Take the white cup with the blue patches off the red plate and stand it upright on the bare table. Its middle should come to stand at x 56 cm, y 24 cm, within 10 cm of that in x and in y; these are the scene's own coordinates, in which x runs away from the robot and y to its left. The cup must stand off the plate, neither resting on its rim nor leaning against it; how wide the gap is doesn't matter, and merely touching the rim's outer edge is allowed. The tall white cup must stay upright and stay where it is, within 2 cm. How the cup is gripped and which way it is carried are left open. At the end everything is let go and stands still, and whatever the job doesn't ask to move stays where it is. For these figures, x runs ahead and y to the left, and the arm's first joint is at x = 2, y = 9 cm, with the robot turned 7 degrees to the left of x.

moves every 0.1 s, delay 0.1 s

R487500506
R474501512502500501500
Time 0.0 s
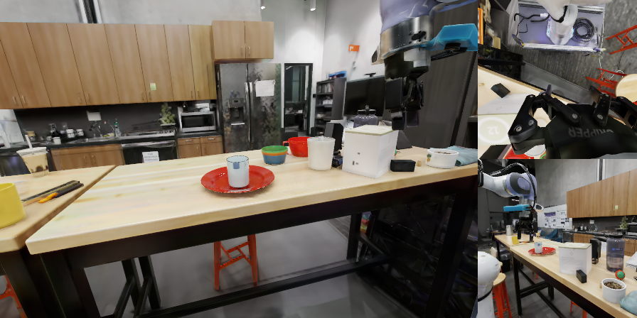C516 R593523362505599484418495442088e655462273

R461501518
R451501522502501501500
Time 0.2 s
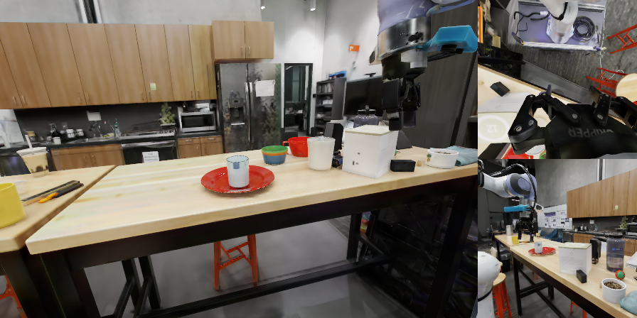C516 R591523363505599485419495442088e654461274

R448500523502501501500
R446500525
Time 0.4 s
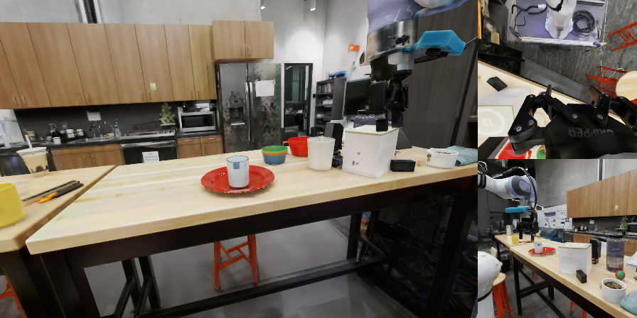C516 R585524366505599487419496442088e651459277

R446500525
R446499525501501501500
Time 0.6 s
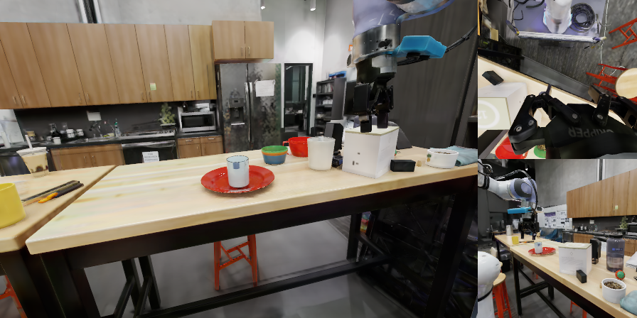C516 R578524369505599488419497441088e648456282

R446500525
R446500524501502501500
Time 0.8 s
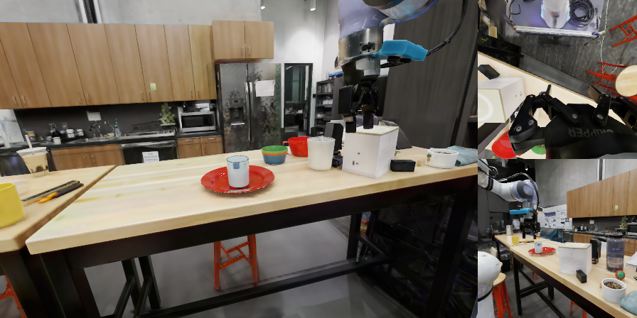C516 R572525372505599489419497441088e644454286

R446500524501502501500
R445500524501502502500
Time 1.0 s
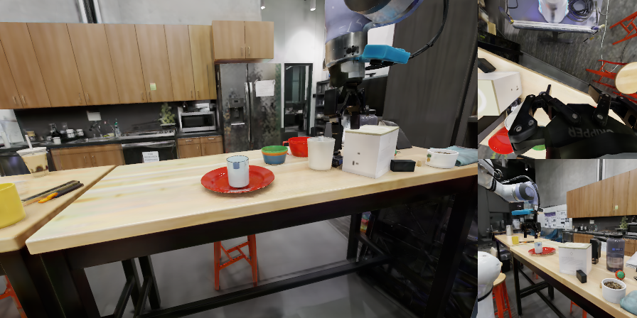C516 R565525375505599490419498441088e640452291

R445500524501501502500
R445501523501501502500
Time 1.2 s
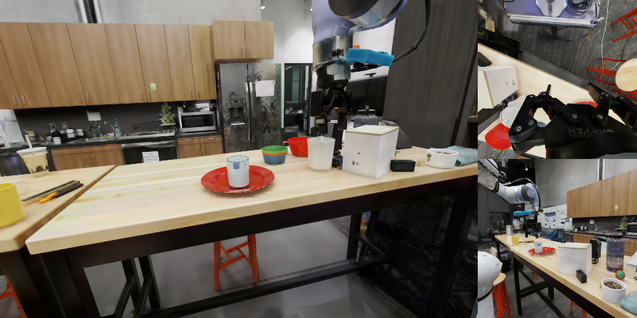C516 R558525379504600491419498441088e636451296

R445501523
R445502524502502502500
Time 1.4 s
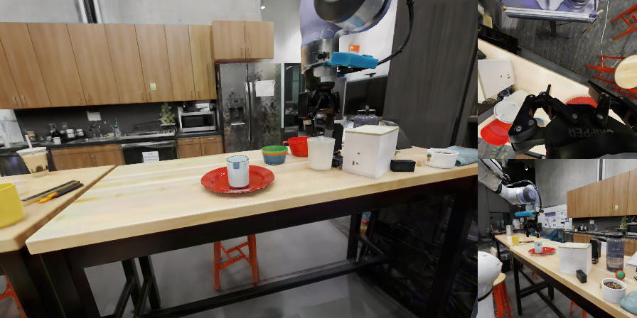C516 R551526381504600492419498441088e632450301

R446502525
R447503525
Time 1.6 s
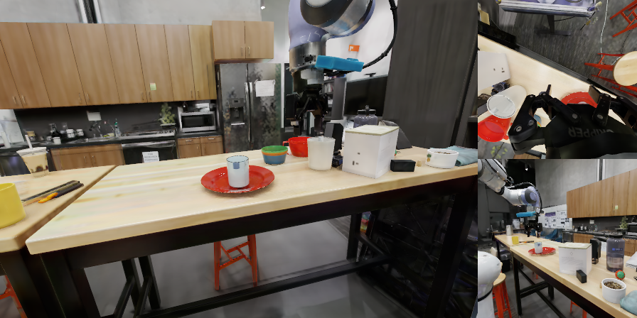C516 R546526384503600492419498441088e629450304

R448503526502501501500
R448504527503501500500
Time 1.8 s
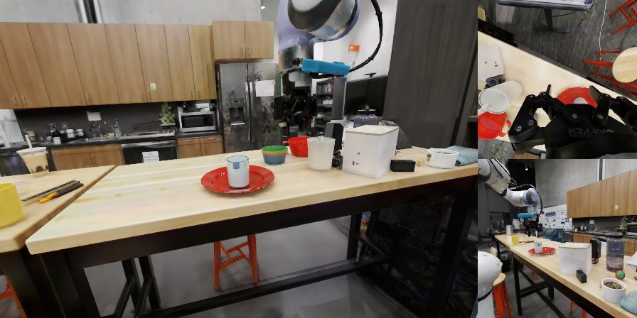C516 R537527387502600492419497442088e624450310

R448505528504501500500
R448506528504501500500
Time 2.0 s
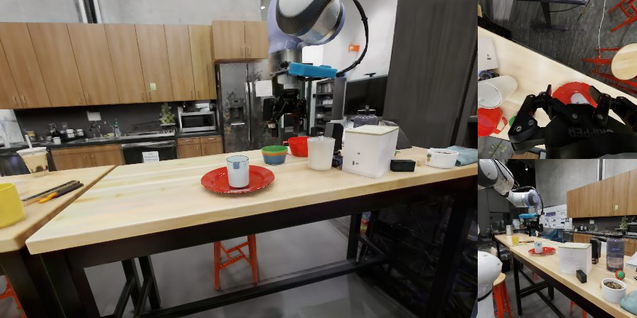C516 R530528390501600493419497442088e620451315

R448506528504501500500
R449507528504501500500
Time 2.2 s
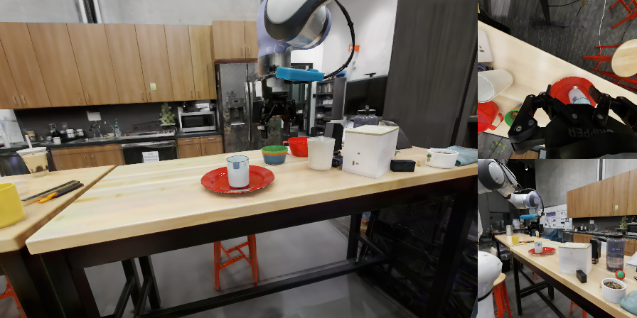C516 R524529393501600494419497442088e616452320

R451508528504501500500
R454508526504501500500
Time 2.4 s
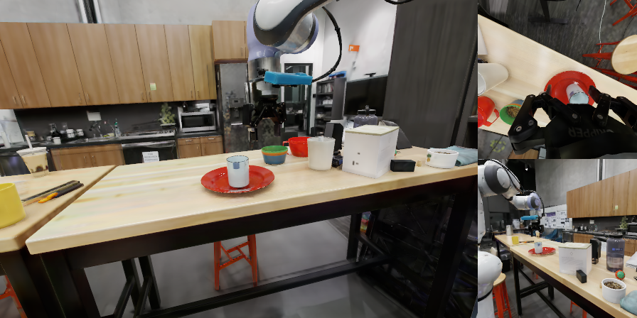C516 R519530395500600495419497442088e612454324

R462506522503501500500
R467505519503501500500
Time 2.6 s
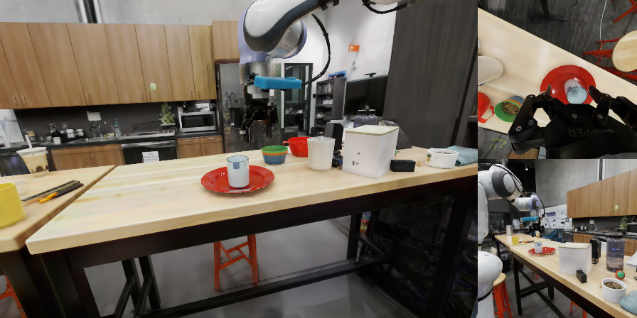C516 R513532398500600496419498442088e608456328

R472503517503501500500
R476502515504501500500
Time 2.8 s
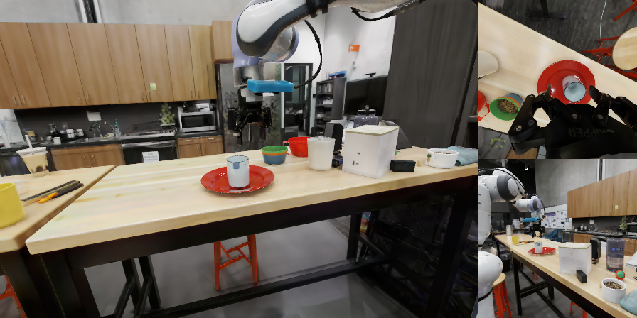C516 R507534401500600497419498442088e604458332

R480502512503501500500
R483501510503501500500
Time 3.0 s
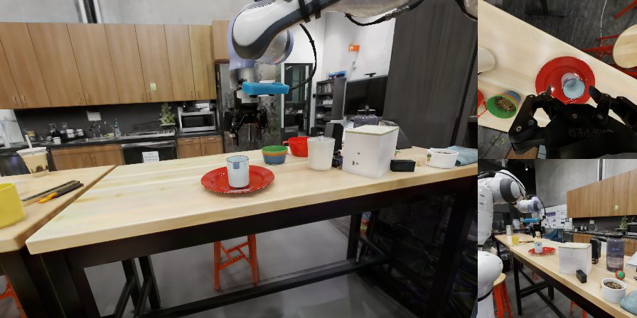C516 R504535403500600497419498442088e602460334

R486500509503501500500
R488500509503501500500
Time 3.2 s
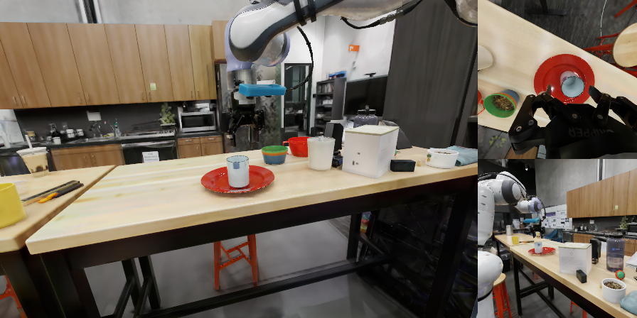C516 R503535403500600497419498442088e601461335

R488500509503501500500
R488501508
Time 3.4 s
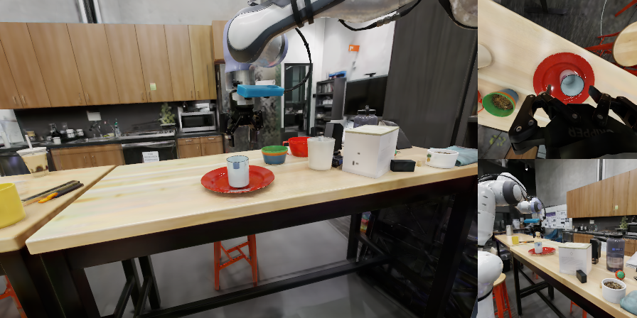C516 R501536404500600498419498442088e600462336

R488501508
R490500507
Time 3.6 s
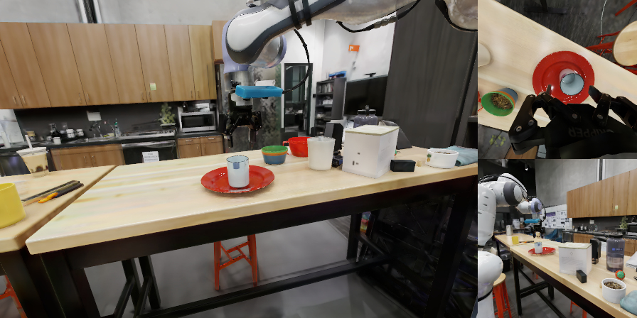C516 R500536405500600498419498442088e599462336

R492499506
R494498505
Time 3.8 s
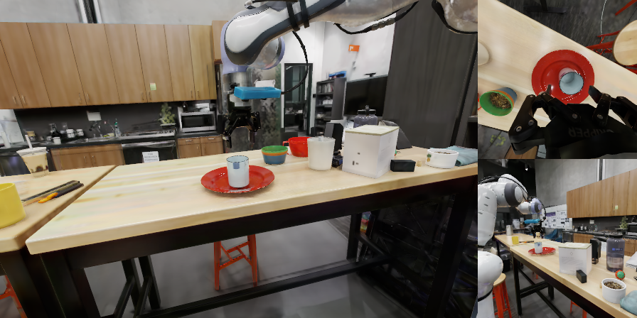C516 R499537405499600498419498442088e598463337

R496498504
R496497504
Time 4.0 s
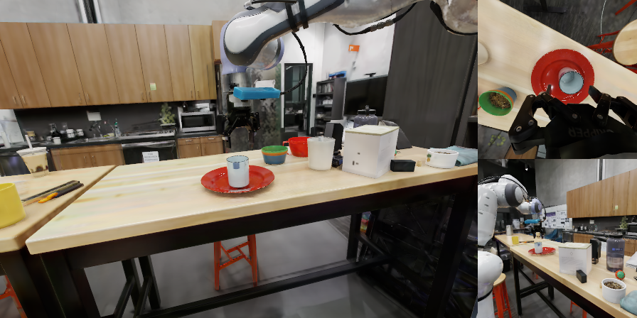C516 R499537405499600498419498442088e598463337

R497498503
R498499502
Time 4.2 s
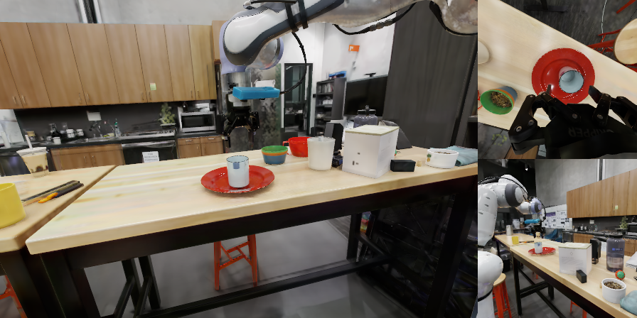C516 R499537406500600499419499442088e598463337

hold
hold
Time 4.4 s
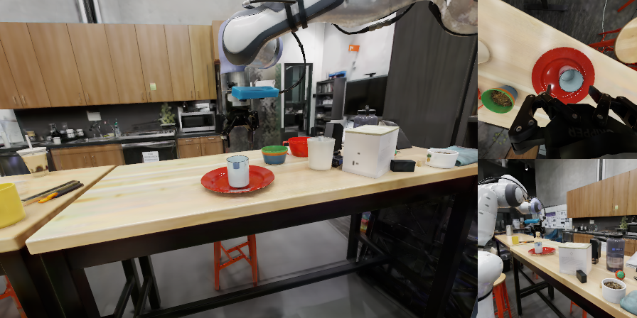C516 R498536406500600500418500442088e597463337

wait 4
R496510496
R492520492
R493534491
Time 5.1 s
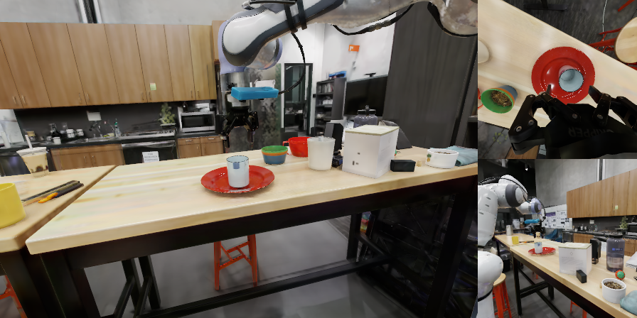C516 R497537406500600500418500442088e597464338

R496544492
R501544495
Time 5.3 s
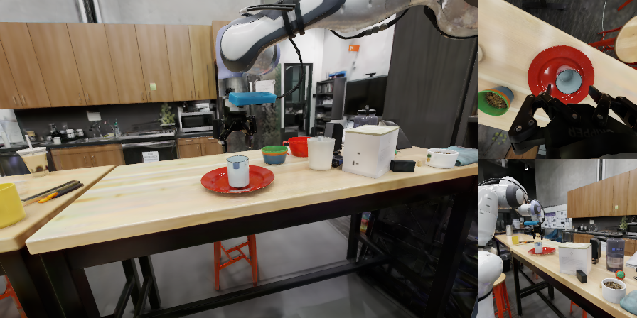C516 R495542405499600500418499442088e596464338

R504540497
R505530498
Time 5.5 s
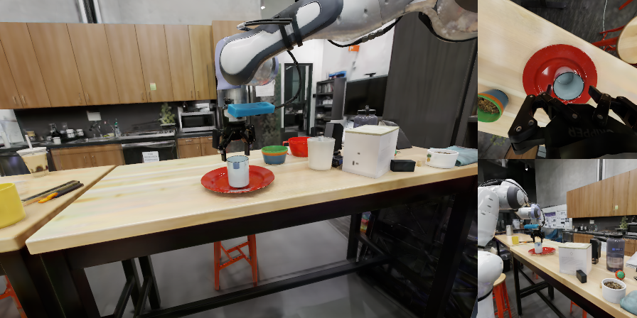C516 R495549404499600500418499442088e595465339

R506521498
R506512498500501499462
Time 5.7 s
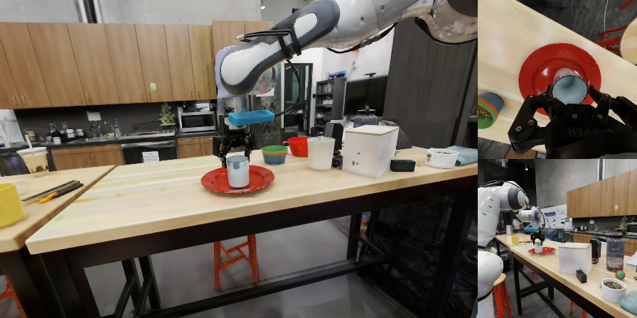C516 R495553404500600500418499442088e594466340

R506506499500501499462
R506502499501500500466
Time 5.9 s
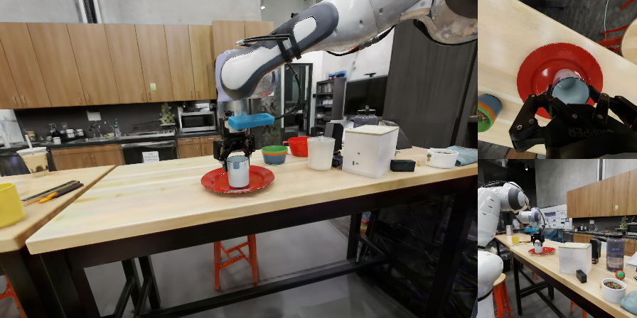C516 R495555404500600499418500442084e594466340

R505501499501500500476
R505502499500500500477
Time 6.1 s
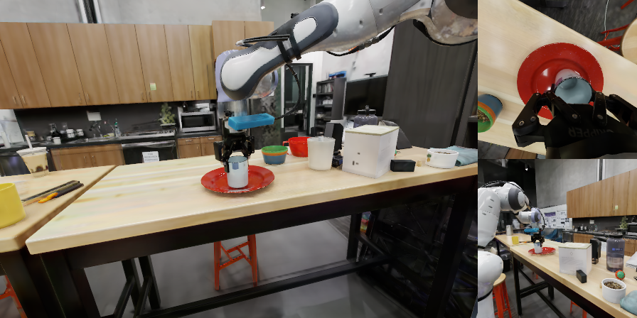C516 R495555404500600500418500442073e594466340

R505502499500500500477
R505493499
R505484499
R508468499
R511452499
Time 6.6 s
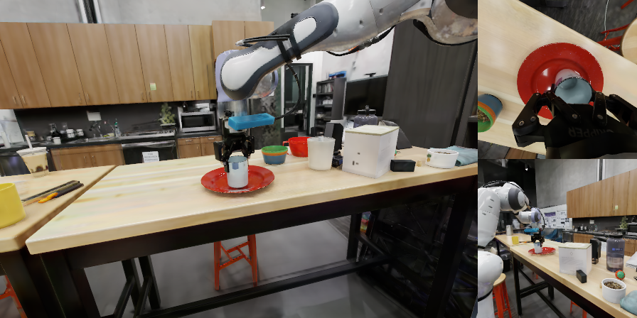C516 R495555404500600500418500442073e594466340

R512455499
R511465498
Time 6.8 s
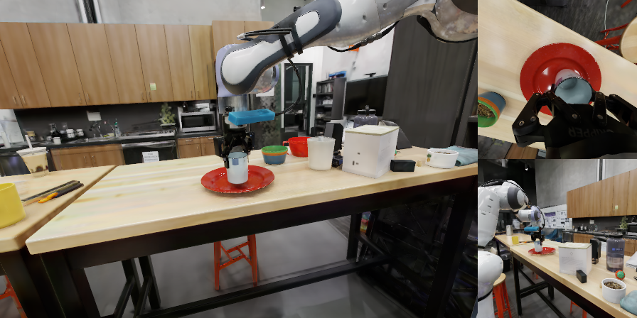C516 R495550405499600501418500443073e595465339

R509479497
R507490496
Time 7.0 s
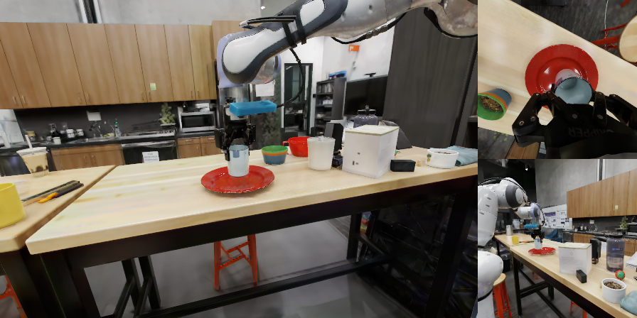C516 R496545405499600502418500443073e597464337

R505493496
R504493497
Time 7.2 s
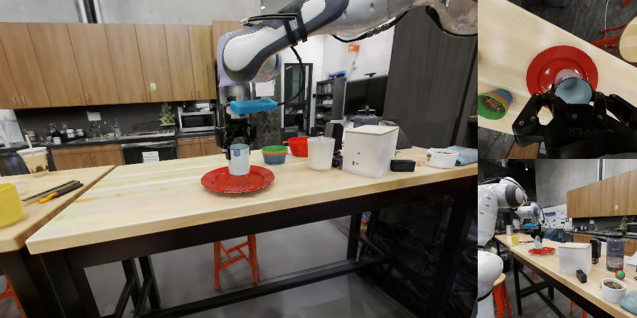C516 R497545405500600502418501443073e597464337

R501493498
R500495498
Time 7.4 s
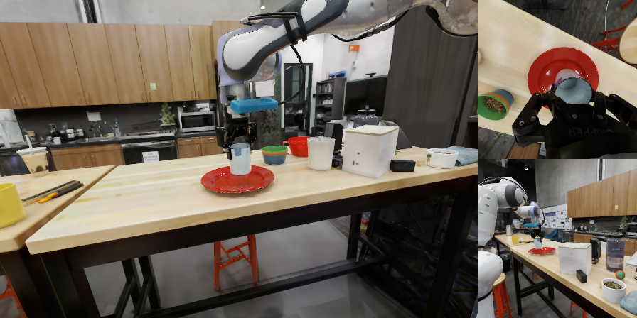C516 R498544404501600501418501443073e597464337

R499497499
hold
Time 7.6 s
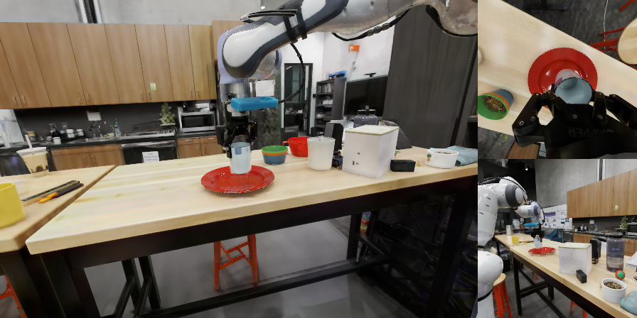C516 R498543404500600500418500442073e597464337

hold
hold
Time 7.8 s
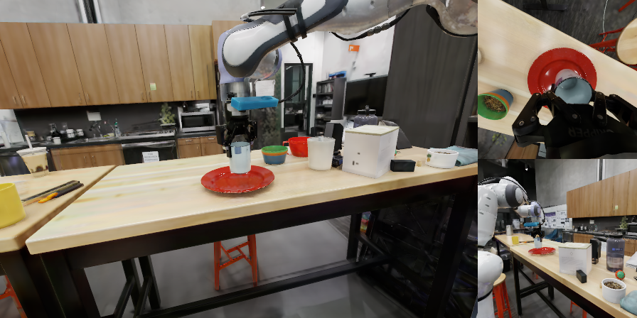C516 R497543404500600500418500442073e597464337

hold
R515499502
R529497504
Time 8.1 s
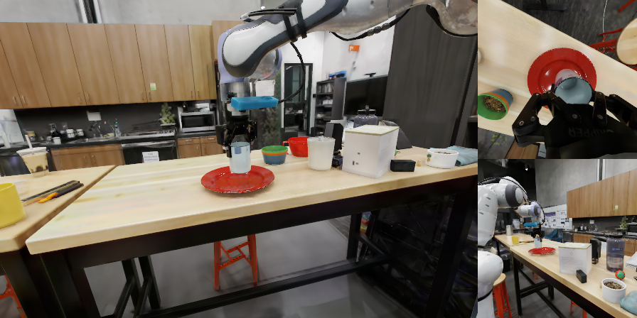C516 R498543404500600499418500442073e597463337

R543497505
R552496504
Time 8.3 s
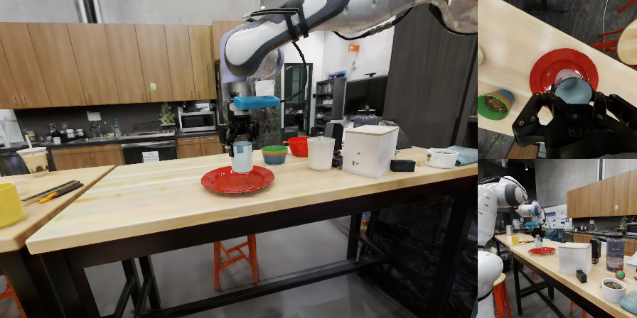C516 R501543405500600499418500442073e599463337

R555497502
R540499499
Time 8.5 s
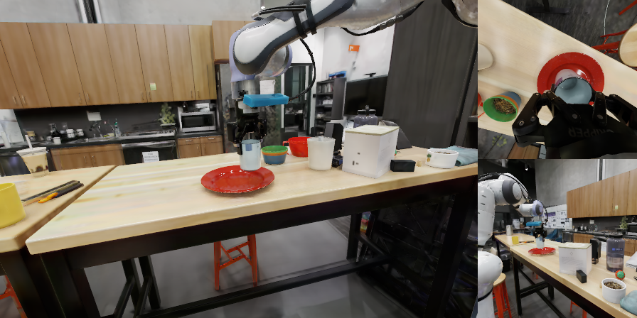C516 R508542407501600498418500442073e602460335

R538502499
R538505500503500502490
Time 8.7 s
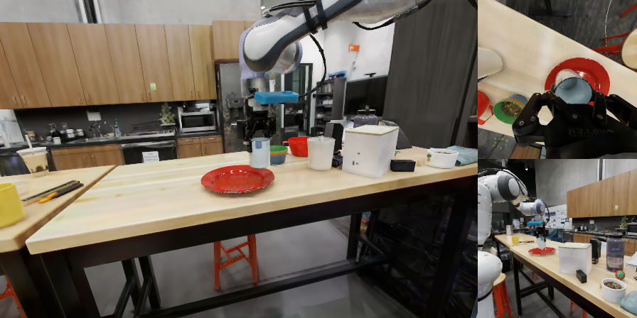C516 R514541408501600497418500442073e605459333

R543508502503500502490
R534507502503500502490
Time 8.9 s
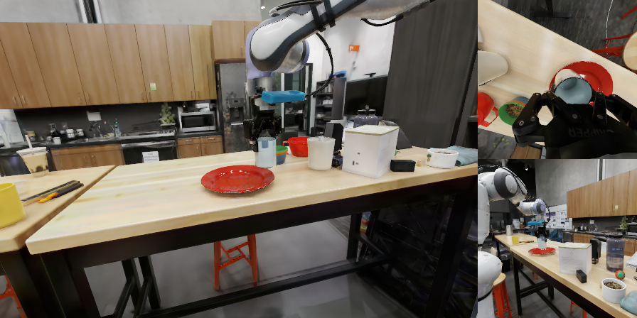C516 R520541408502600497418500442073e608457330

R535511502503500502490
R536514502503500502490
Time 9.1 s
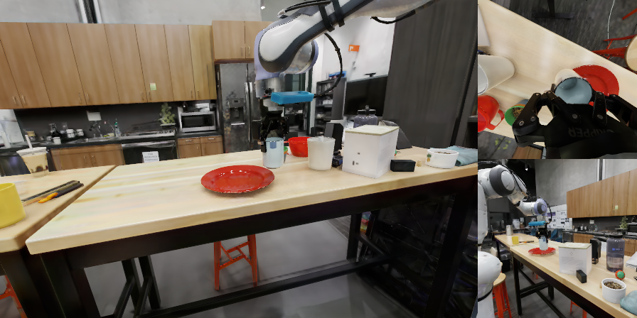C516 R526542409502600497418500442073e611455328

R538518503503500502490
R536523503503500502490
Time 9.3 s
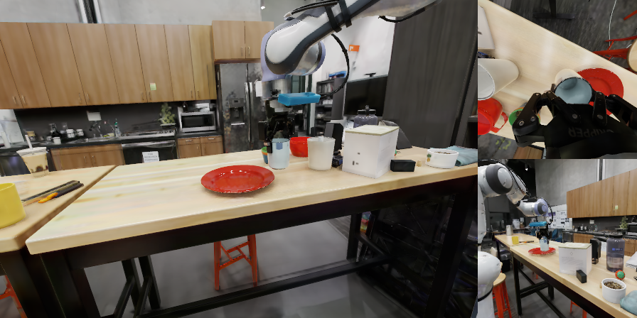C516 R530543409502600498418500442073e613454327

R532528503503500502490
R522528501503500502490
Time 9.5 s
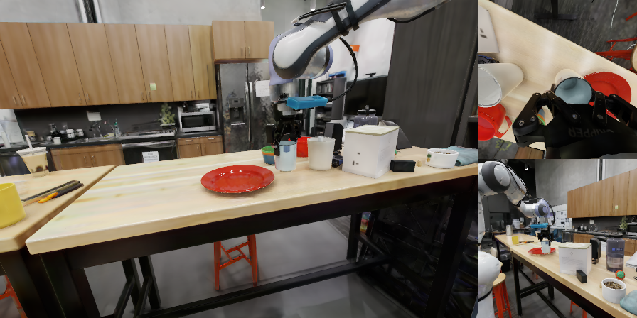C516 R537546410502600498418500443073e615453325

R514527500503500502490
R506521499503499502490
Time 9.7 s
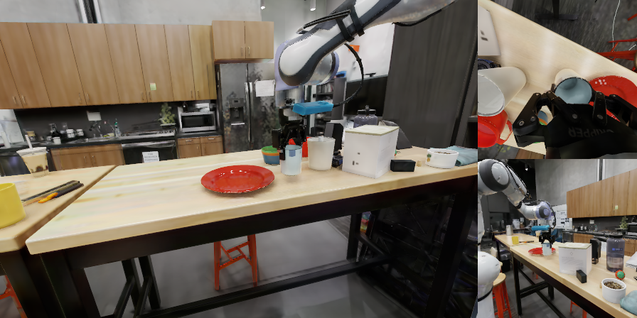C516 R541551410502600497418500443073e616453324

R502517500503499502490
R500512501503499502490
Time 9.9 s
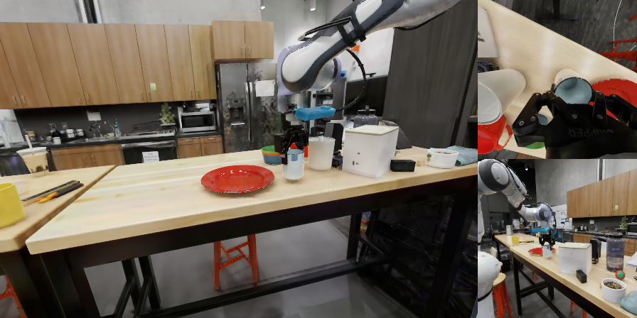C516 R542553410502600497418500443073e617453324

R499509502503500502490
R498507502503500502515
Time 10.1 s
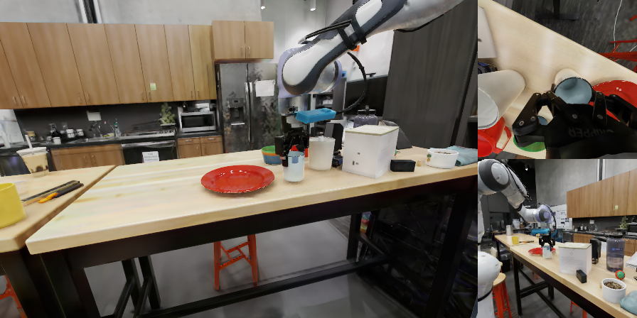C516 R543555410502600498418500442073e617453324

R498505502503500502515
R498504503503500502515
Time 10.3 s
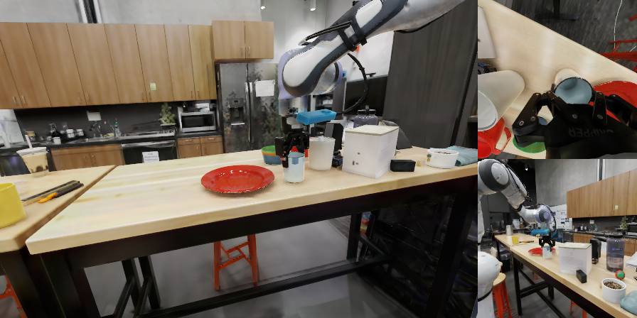C516 R543556410502600498418500442077e617453324

R498504502503500502507
R498492502502500502500
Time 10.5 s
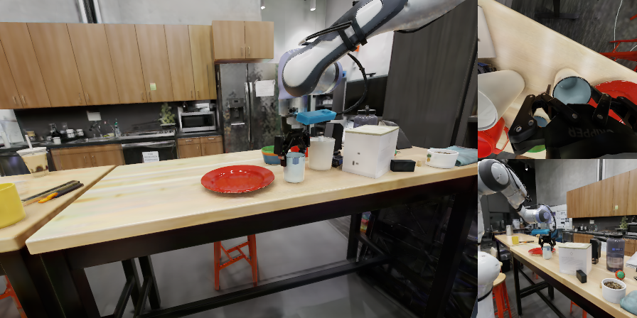C516 R543556410502600498418500443088e617453324

R499480502
R499461501
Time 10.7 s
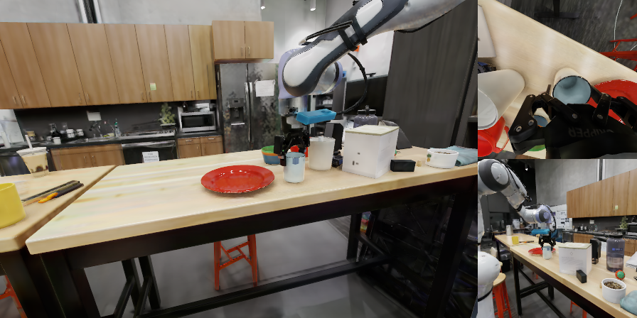C516 R542555410501600499418500443088e617453324

R500447500
R502444497
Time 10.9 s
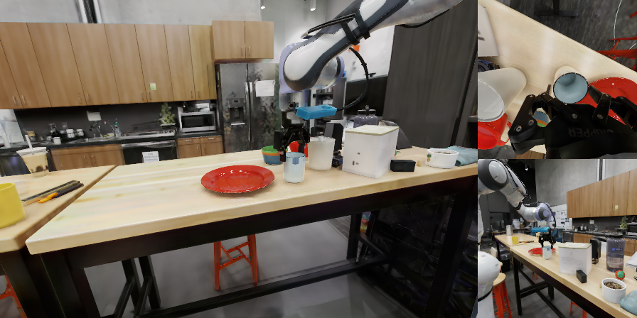C516 R542550410500600500418500443088e618452322

R503448495
R503467495
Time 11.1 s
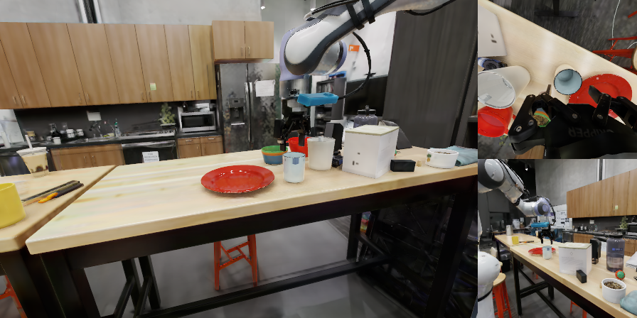C516 R542541410499600501418500443088e620452320

R502485497
R501498499
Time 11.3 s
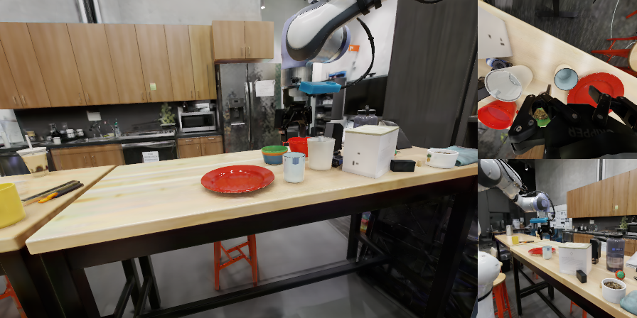C516 R543535409499600501418500443088e621451318

R500504500
R500504501
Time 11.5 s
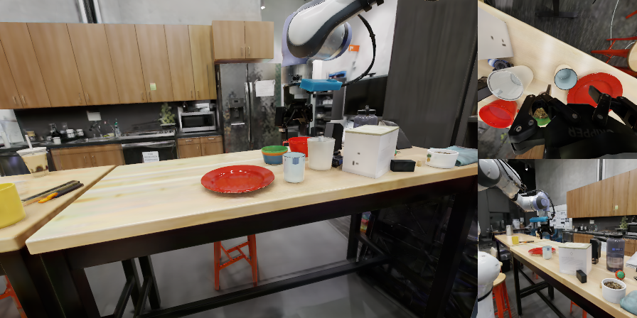C516 R543534409499600501418500443088e621451317

R499504502
R499503502
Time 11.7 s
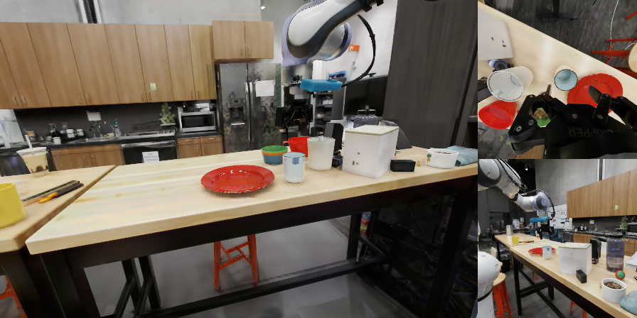C516 R543534409499600500418500443088e621451317

R498502503
R498500502
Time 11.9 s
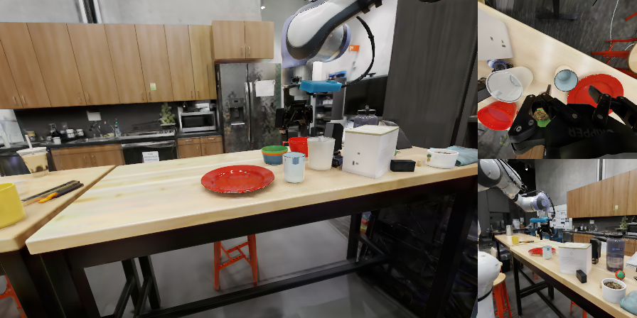C516 R543535409500600500418500443088e621451318

R499499502
hold
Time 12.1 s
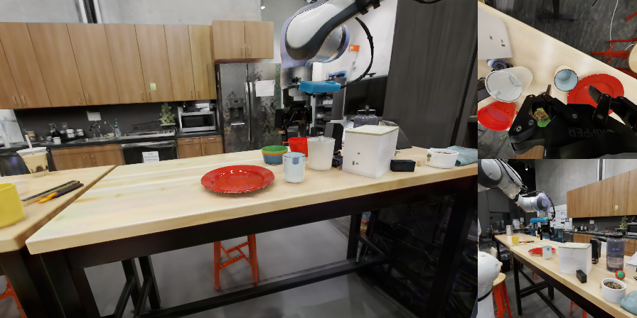C516 R543535409500600499418500443088e621451319

hold
hold
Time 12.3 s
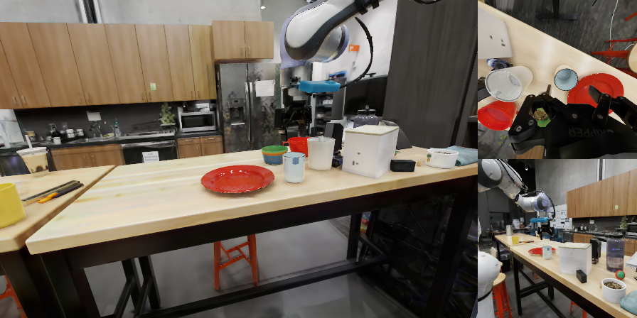C516 R543535409500600499418500443088e620451319

hold
hold
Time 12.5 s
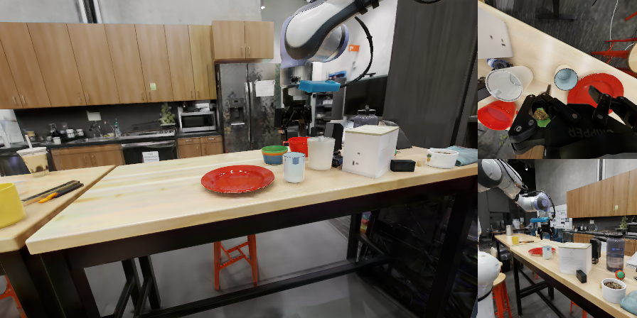C516 R543535409500600499418500443088e620451319

hold
hold
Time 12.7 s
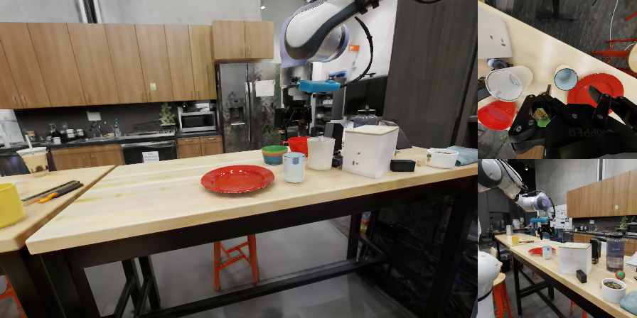C516 R543535409500600499418500443088e620451319

hold
hold
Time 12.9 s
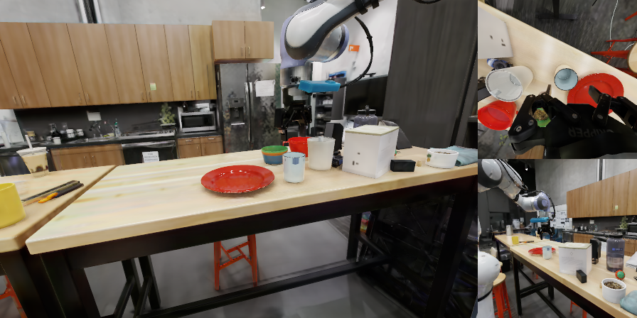C516 R543535409500600499418500443088e620451319

hold
hold
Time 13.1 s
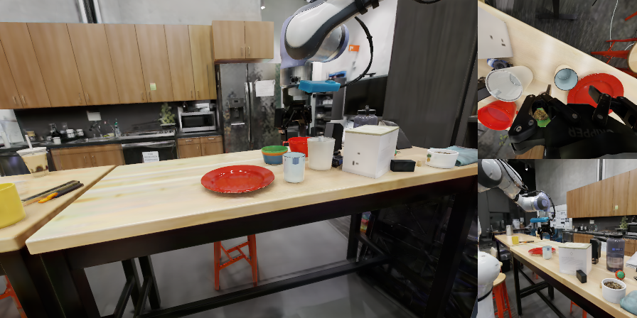C516 R543535409500600499418500443088e620451319

hold
hold
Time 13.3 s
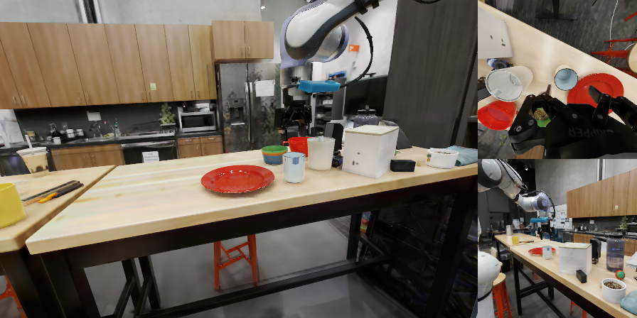C516 R543535409500600499418500443088e620451319

hold
hold
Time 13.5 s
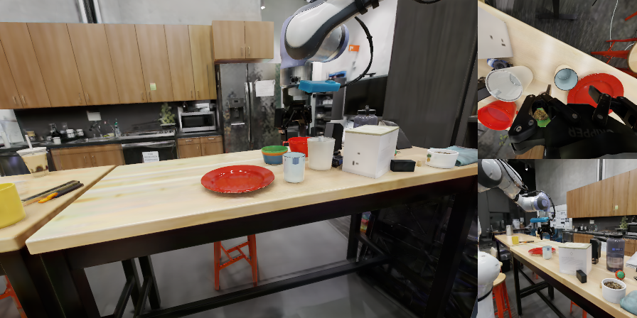C516 R543535409500600499418500443088e620451319

done
